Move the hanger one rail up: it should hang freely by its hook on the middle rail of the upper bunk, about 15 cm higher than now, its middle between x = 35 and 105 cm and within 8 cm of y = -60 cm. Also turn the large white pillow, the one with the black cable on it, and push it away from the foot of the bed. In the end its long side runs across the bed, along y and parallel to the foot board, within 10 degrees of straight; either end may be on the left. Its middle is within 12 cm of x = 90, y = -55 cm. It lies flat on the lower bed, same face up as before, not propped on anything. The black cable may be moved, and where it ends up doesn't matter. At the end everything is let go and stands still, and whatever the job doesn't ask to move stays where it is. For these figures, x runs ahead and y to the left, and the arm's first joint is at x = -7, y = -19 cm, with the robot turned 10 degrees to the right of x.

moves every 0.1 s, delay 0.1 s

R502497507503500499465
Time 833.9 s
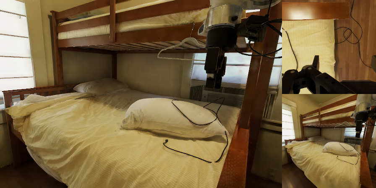C512 R554519357494599490439489421088e658457298

R504494514507500498465
R509487528513500496469
R511480540519501494479
R513473550524501493487
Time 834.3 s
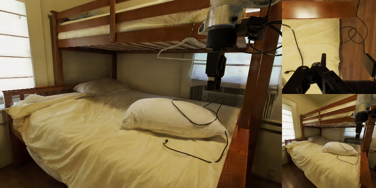C512 R556518362497600497439496421062e658457297

R514469556527502492500
R514468558529502492500
R515467559530502492500
R515467559530502492500
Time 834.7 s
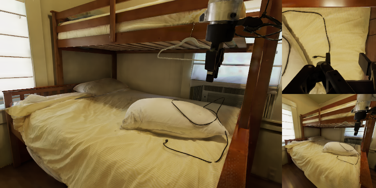C512 R562511378506597523441522423053e656457295

R516467559530502492500
R517467559529502492500
R517468559529502492500
R517469558530502492500
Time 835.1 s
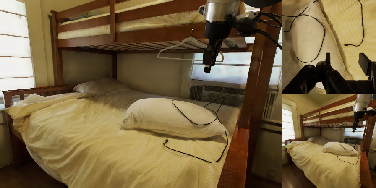C512 R567502396515585550444549434053e654457293

R517471558530502492500
R517472557530501492500
R518473556529501492500
R518473556529501492500
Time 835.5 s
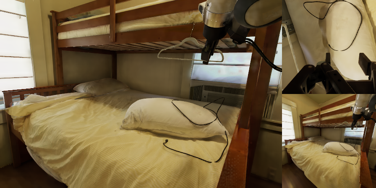C512 R573492414523564573449572453053e650457291

R517473556529501492500
R516473555529501492500
R514474555528501492500
R512477550525500493500
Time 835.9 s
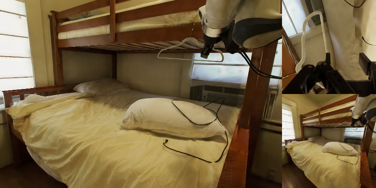C512 R579483431530537588457588478053e645457290

R510479547523500494500
R508481539520499495500
R505483534517499496500
R502485526513499497500
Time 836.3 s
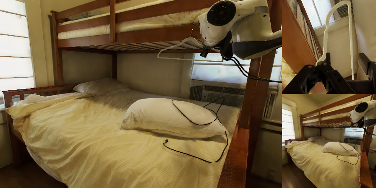C512 R585477446532511594466594501053e639455294

R500486521511499498500
R497489514507499500500
R496491509505499501500
R495492506503499501500
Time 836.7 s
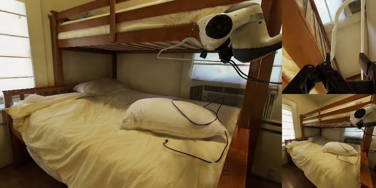C512 R586476450532504595468594507053e637455296

R495493504
R496494504
R496494504
R497495504
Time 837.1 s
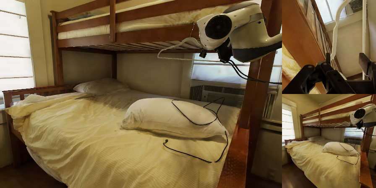C512 R585474450532502595468594508053e637455297

R498497503
R498499502
hold
hold
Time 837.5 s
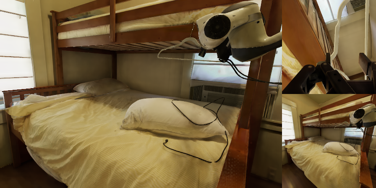C512 R585474451532502595467594509053e636455297

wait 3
R503498509
R506497518
R510495533
R512495544499501501500
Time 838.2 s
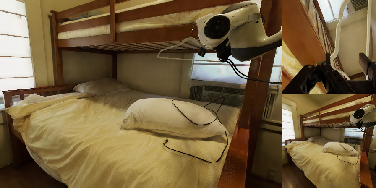C512 R585473453531501595468594510053e635454299

R512496547
R510497546
R508499542
R507500538
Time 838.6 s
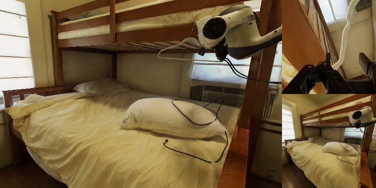C512 R590471467533502594467594510053e633453308

R506500532
R505500527
R502500517500500500460
R500499510500500500460
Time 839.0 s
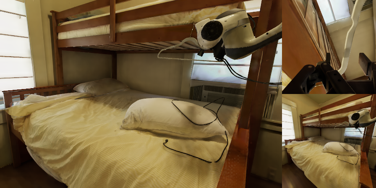C512 R592472474533502594467594509051e633453314

R499499504500500500460
R500499502500500500460
R500499501500500500469
R500499500500500500478
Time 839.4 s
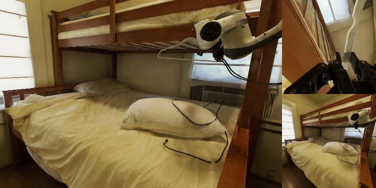C512 R592472476533502594467594509017e632453316

R500499500500500500487
R500500500500500500490
R500500500500500500490
R500500500500500500490
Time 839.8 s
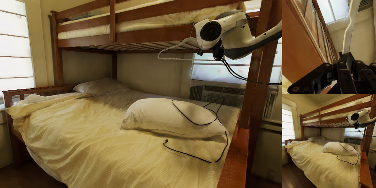C512 R592472476533502594467594509010e632453316

hold
hold
hold
hold
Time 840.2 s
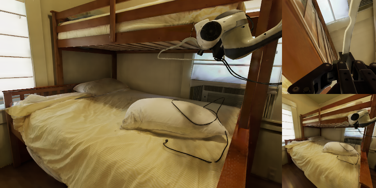C512 R592472476533502595467594509010e633453316

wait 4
R500490500
R500480500
R499472498
R497468494
R490476484
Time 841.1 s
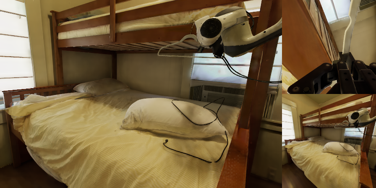C512 R592466477533500595467594511010e633453316

R484483474
R482487467
R483487463
R489479468
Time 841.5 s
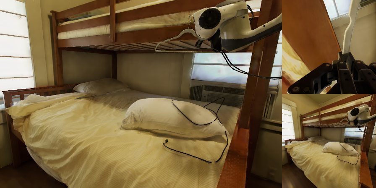C512 R586460472531501595466593511010e633453314

R496472474498501498490
R503456481
R507443488498500499490
R507435492497499499490
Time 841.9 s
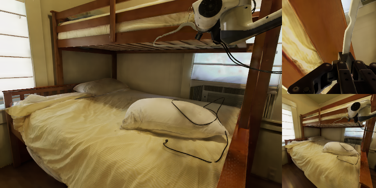C512 R584450467531500595466593511010e634453310

R505433495497498499490
R503440496497497499490
R500448497497497499490
R498462499497497499490
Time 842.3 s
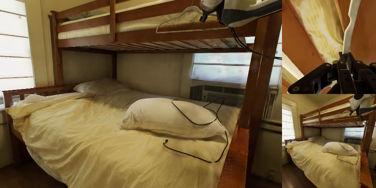C512 R586430465531500595466593511010e635453310

R496472501497497499490
R494486503497498499490
R494495503496498499490
R494500503496498499490
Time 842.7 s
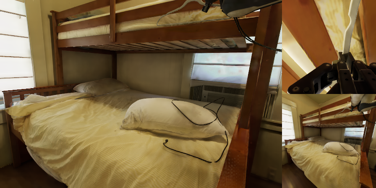C512 R587421464530500595466593511010e635453310

R495501501497498499490
R496501500497498499490
R496501499497498499490
R497500499
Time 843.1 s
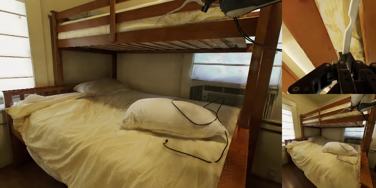C512 R586421465530501595467594510010e635453311

R498500500
hold
hold
hold
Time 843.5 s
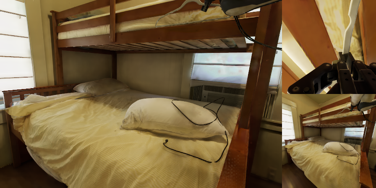C512 R586421465529502596467594508010e635453311

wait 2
R505500507
R511500515
R517500523
R520499529
R519501528
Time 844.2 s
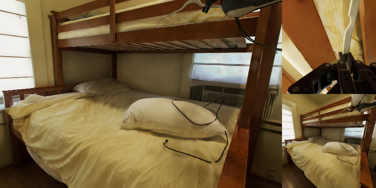C512 R589422468528503596467594507010e635453313

R516502525
R510506517
R505510510
R502513504
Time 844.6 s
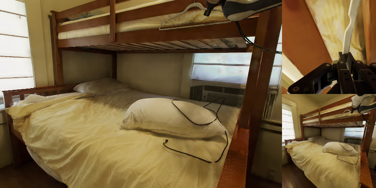C512 R594424475528504596466594506010e635453317

R501516501
R503519499
R503520498503501501490
R504515497503501501490
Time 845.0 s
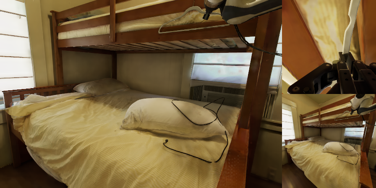C512 R593428477528505596468594505010e635453318

R505510496503501501490
R505505495503501501490
R506503494503501501490
R506502494503501501490
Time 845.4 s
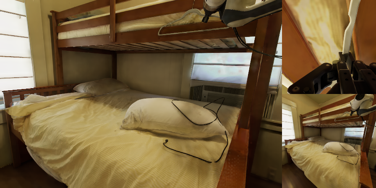C512 R593431477528505596468594505010e635453318

R506502494503501501490
R505502494502501501490
R504501495
R502500496
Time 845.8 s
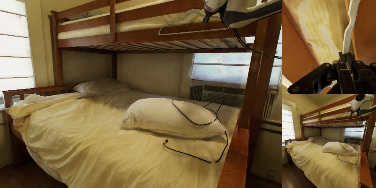C512 R594431477528503596467594507010e635453317

R501499497
hold
hold
hold
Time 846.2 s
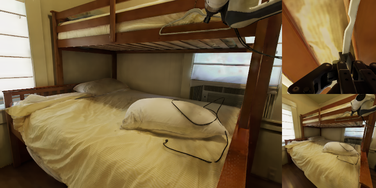C512 R594431476529503596467594507010e635453315

hold
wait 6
R499500502500501500533
R499500502500501500533
R499500502500501500532
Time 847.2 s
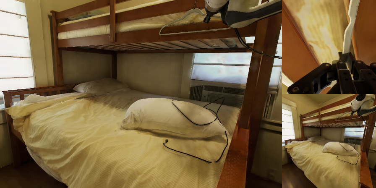C512 R594431476528503596467594507020e635453315

R500500502500501500523
R500500502500501500514
R500500502500500500505
R499499502
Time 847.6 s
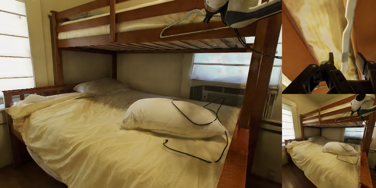C512 R594431476529503596467594507043e635453315

R499499501
hold
hold
hold
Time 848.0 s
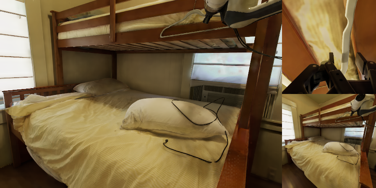C512 R594431476529503596467594507043e635453315

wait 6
R497499490
R494499480
R489499462
R488499445
R489505438
R492512437
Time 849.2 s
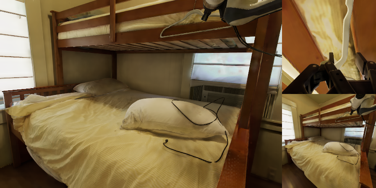C512 R588428467527500596468594509043e636453311

R496525450495502505460
R498535462491503509460
R498549479488503513461
R495557492486503515470
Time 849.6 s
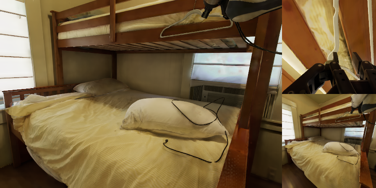C512 R584432456528505596463593506025e637453303

R492569501483503518479
R489577506481503520488
R485581509480503522500
R484583510479503523500
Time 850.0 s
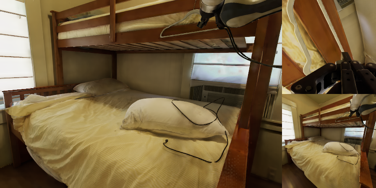C512 R581450457527524593448585493000e637453305

R484582510479504523500
R484581510479503524500
R482580510480503524500
R481579511480502524500
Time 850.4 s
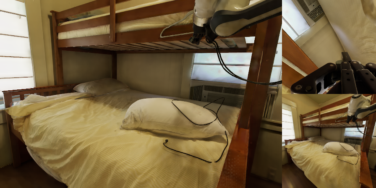C512 R575474461522548585429568480000e635453313

R480579511480502524500
R480578510480502525500
R480577510480502525500
R480576510481502525500
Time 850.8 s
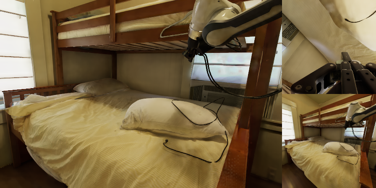C512 R570497466510568573415544471000e633453322

R481573514481502524500
R482570518481501523500
R485562527484500520500
R487554535488500517500
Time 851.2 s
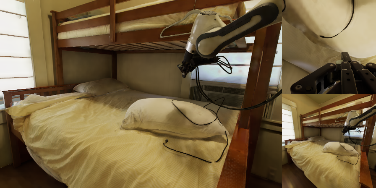C512 R565520470494581558406516469000e630455332

R490544547494499512500
R492537555500499508500
R495532565503498505500
R497529571504498503500
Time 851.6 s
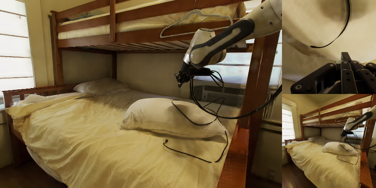C512 R562535482485583553405502469000e625460346

R498526577505498503500
R499523582505498503500
R499523584506498503500
R499522586506498503500
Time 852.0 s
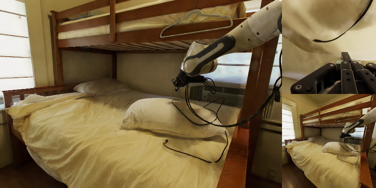C512 R563545505483581556405501469000e620471363

R498521583506498503500
R497519579506498503500
R495516569505498503500
R495513560504498502500
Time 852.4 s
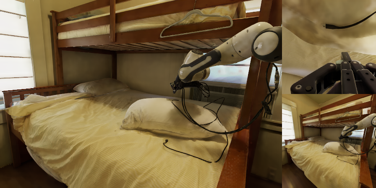C512 R565551523482578560405502470000e618485376

R495508547503498502500
R495503538503498502500
R495499525502497502500
R496496515501497502500
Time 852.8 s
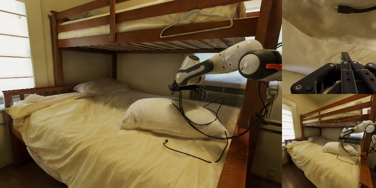C512 R565556536482576563405502470000e616499385

R496495508500497502500
R497494504
R498494502
R498495501
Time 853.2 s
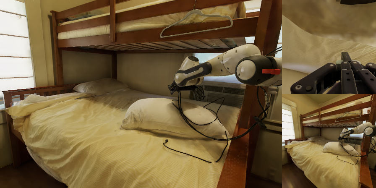C512 R564556539481575563405502470000e616503387

R499497501
hold
hold
hold
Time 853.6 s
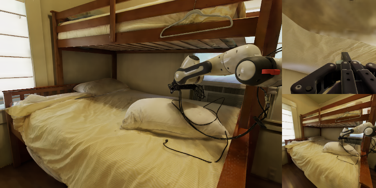C512 R564555539479575563405501468000e616504388

hold
hold
hold
hold
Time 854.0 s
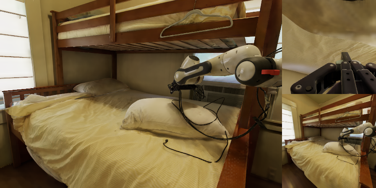C512 R564555539479575562405501468000e616505388

R503508502
R505517504500501500500
R508527507
R509533510501502500500
R508533513
R507531514
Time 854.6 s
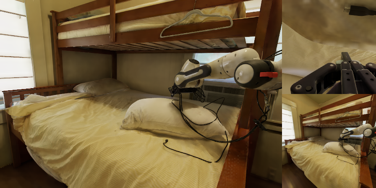C512 R566563540480577561405500468000e616508389

R503522510
R500514505503501500500
R493505494
R487499485
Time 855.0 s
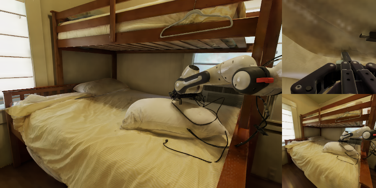C512 R567571541480576561405500469000e616513391

R481499472501499499500
R479500460499499498500
R478502449497498498500
R477504441495497498500
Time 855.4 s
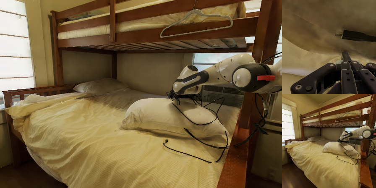C512 R561569539478574564406501466000e614509389

R476506435494496498500
R475507431493496497500
R475508427493495497500
R474510426493495497500
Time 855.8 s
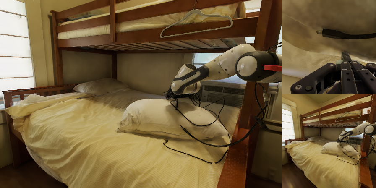C512 R553567528475575561408501461000e612499384

R475511425493494497500
R475512424493494497500
R475512424493494497500
R475513424494494496500
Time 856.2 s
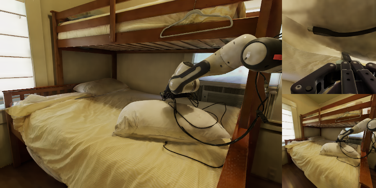C512 R543566513472578557411501455000e611489377

R477513427494494497500
R479514430494495497500
R486513440495496497500
R491512449495497498500
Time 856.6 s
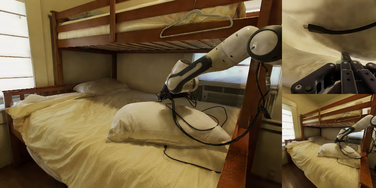C512 R534566500470579553414502449000e610483372

R497501460496499498500
R501491467496500498500
R504477470496501498500
R506465471497501498500
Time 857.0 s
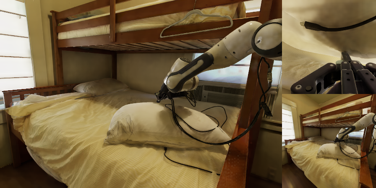C512 R532563496469580551415501447000e610480369

R512463465496503498500
R519466461495506499500
R528479446492509499500
R533491435490511499500
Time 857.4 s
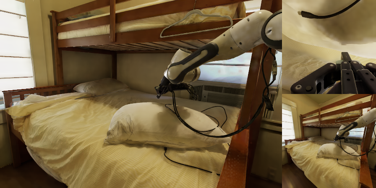C512 R532553490470582549415500447000e612474363

R541499418488514499500
R547502406487516499500
R553502398486518499500
R556500394486518499500
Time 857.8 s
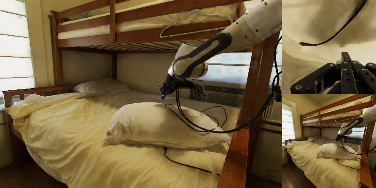C512 R538552472474587542410495456000e617464351

R558500393486519499500
R559500393486519499500
R558501394487519499500
R556501395487518500500
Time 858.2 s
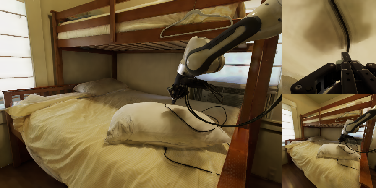C512 R549552445482593532405491471000e627456333

R551502402488517501500
R547502409489517501500
R541503422491515501500
R536503432493514501500
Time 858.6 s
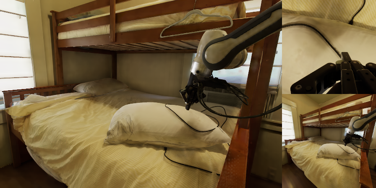C512 R561552417486597520402489486000e638453314

R530504447495512501500
R525504457496510501500
R519504471497508501500
R514505481498507500500
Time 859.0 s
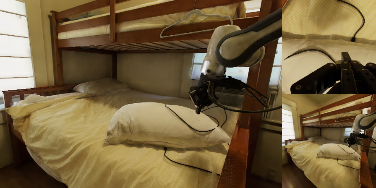C512 R566552406487598517401488492000e644453305

R510505487499506500500
R508505490500506500500
R508505491500505500500
R508505491500505500500
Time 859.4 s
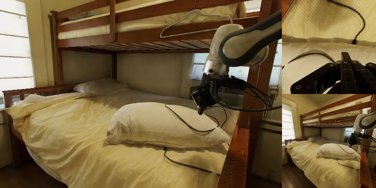C512 R567552404487598516401488494000e646454303

R507504493500504500500
R505502495
R503500498
hold
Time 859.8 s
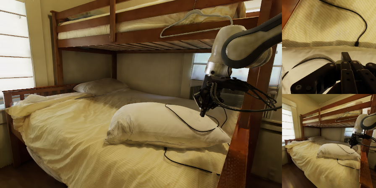C512 R568553401488598516401488498000e647454301

R500500502
R500500503
R500501503
R499501503
R499501503
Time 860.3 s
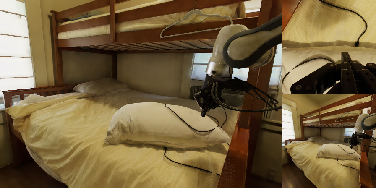C512 R569553401488598516401488498000e648454300

R499501503
R499501503
R499501502
R499501502
R500511503
R501521505
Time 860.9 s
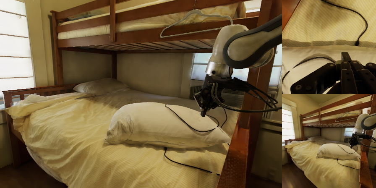C512 R569553401488598517401488498000e647454301

R503540507
R504555508499499499500
R506566509498499498500
R506571511498498497500
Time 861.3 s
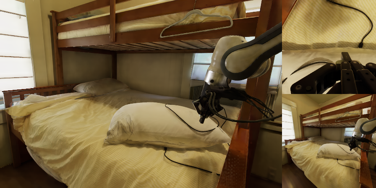C512 R569563403488598517401488498000e644453306

R506568512498498497500
R506564513499498498500
R506552515
R507542515499498499500
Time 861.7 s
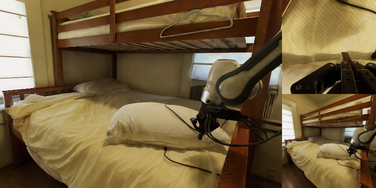C512 R571585406489598515401490498000e635453320

R507528518
R507517522
R506507527
R506501531
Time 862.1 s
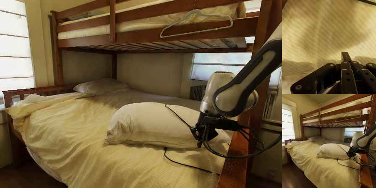C512 R572593409490598514401490499000e630454328

R507499536501495499500
R508499539502493498500
R510500548503490497500
R511500555503487497500
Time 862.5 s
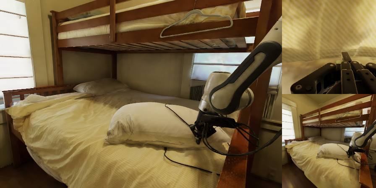C512 R574593417490598516401491495000e628455333

R511500564504486497500
R510499569505485497500
R507500571506485497500
R504500571507484498500
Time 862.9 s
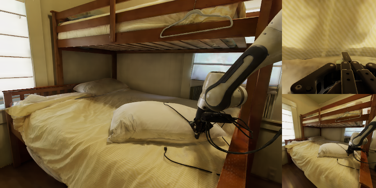C512 R578593432491598519402494483000e626458340

R500500571508484498500
R498499571508484498500
R495499571508485498500
R493499572508485498500
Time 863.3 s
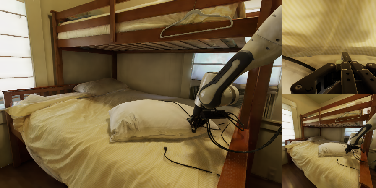C512 R579593451491596525405499468000e623463351

R490499572509485498500
R488499572509485499500
R485499572509485499500
R483499571509485499500
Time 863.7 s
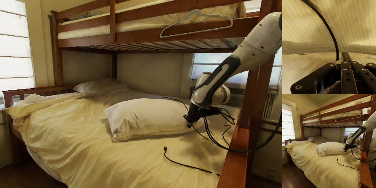C512 R578593466490595530409503458000e621468359

R480498571509485499500
R477498571509486499500
R475498570509486499500
R473498570510486499500
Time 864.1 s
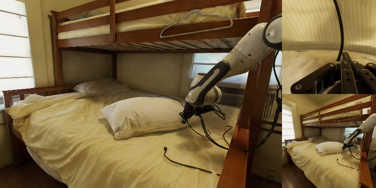C512 R575593483488592536415509448000e618475368

R471498568509486499500
R470498568509486499500
R468498567509487499500
R466498565509487499500
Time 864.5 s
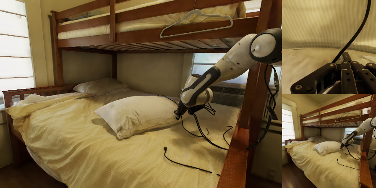C512 R568593500485589543422517439000e616486377

R467498560508488499500
R469497556507489499500
R474497548505491499500
R479496541504492500500
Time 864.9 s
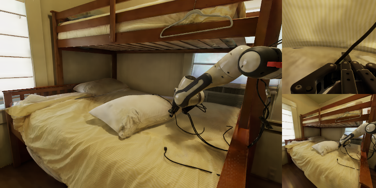C512 R560594514483586548429523434000e613498383

R485495530503494500500
R491494521502496501500
R495493514501497501500
R497493510
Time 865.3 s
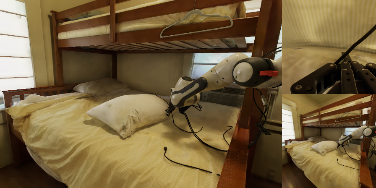C512 R556595520482585550432526432000e612506387

R498492508
R499492507
R499492506
R500493505
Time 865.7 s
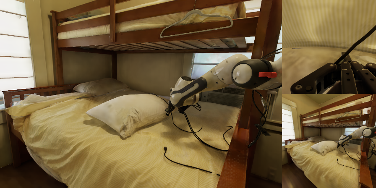C512 R556594522481585550433526431000e612507387

R500496503
hold
R499502499
R499503498
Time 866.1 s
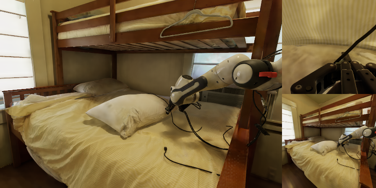C512 R556592523480584550433526430000e613508388

R499503498
R500503498
R500503498
R500502498
R500502498
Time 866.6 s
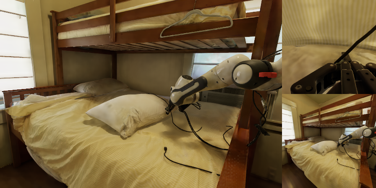C512 R556593523480584550433526430000e613508388

R500501498
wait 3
R505494494
R510489489
R513478485
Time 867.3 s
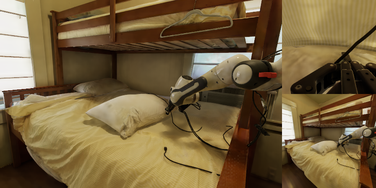C512 R555593523480584550433525430000e613507388

R517468481
R518452477
R518440474
R517432468
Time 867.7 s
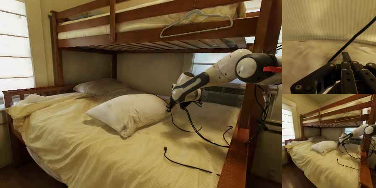C512 R557585521479583551433526431000e614500385

R517429463
R516434452497500498540
R514439444496500498540
R513450438496500498540
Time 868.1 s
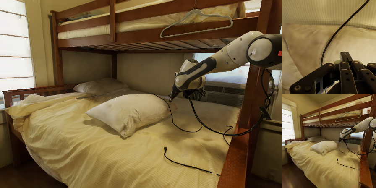C512 R558564515479582553433527431008e617486377

R511457436496501499540
R511466440497502499540
R511472445497502499540
R512480454497503499540
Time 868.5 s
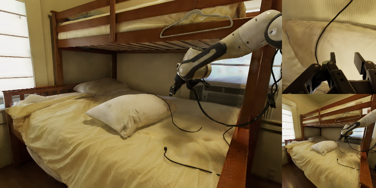C512 R557549501478583551435527429046e620472365

R512485462497503499540
R512491473497504499533
R511496481498504500524
R509499487498504500516
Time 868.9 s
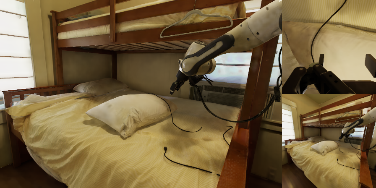C512 R558546494478584551435526429076e621467359

R509500490498504500507
R508499492499503500500
R508498492499503500500
R507497493499503500500
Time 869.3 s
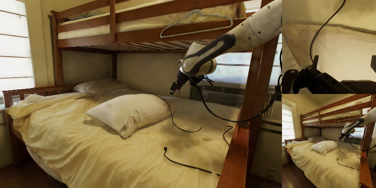C512 R558546493479584550434526429088e622467358

R506497495
R505498498
R504500500
R503501502
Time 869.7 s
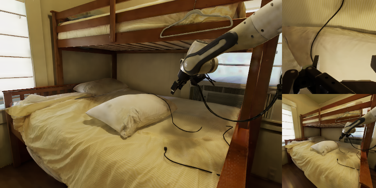C512 R560545491479584550433524430088e622465356

R502502502
R500501502
R499501502
R499500502
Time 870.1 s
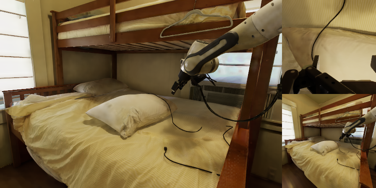C512 R560545491480584550433525430088e623465356

R499500502
R499500502
R499500502
R499500502
R499500502
R499500502
R499500502
R499500502
R499500502
R499500502
R499500502
R499500502
R499501502
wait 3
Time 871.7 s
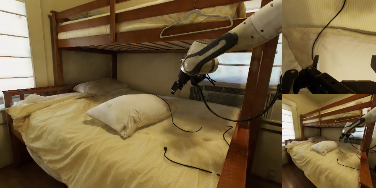C512 R560545491480584550433525431088e622466356

done
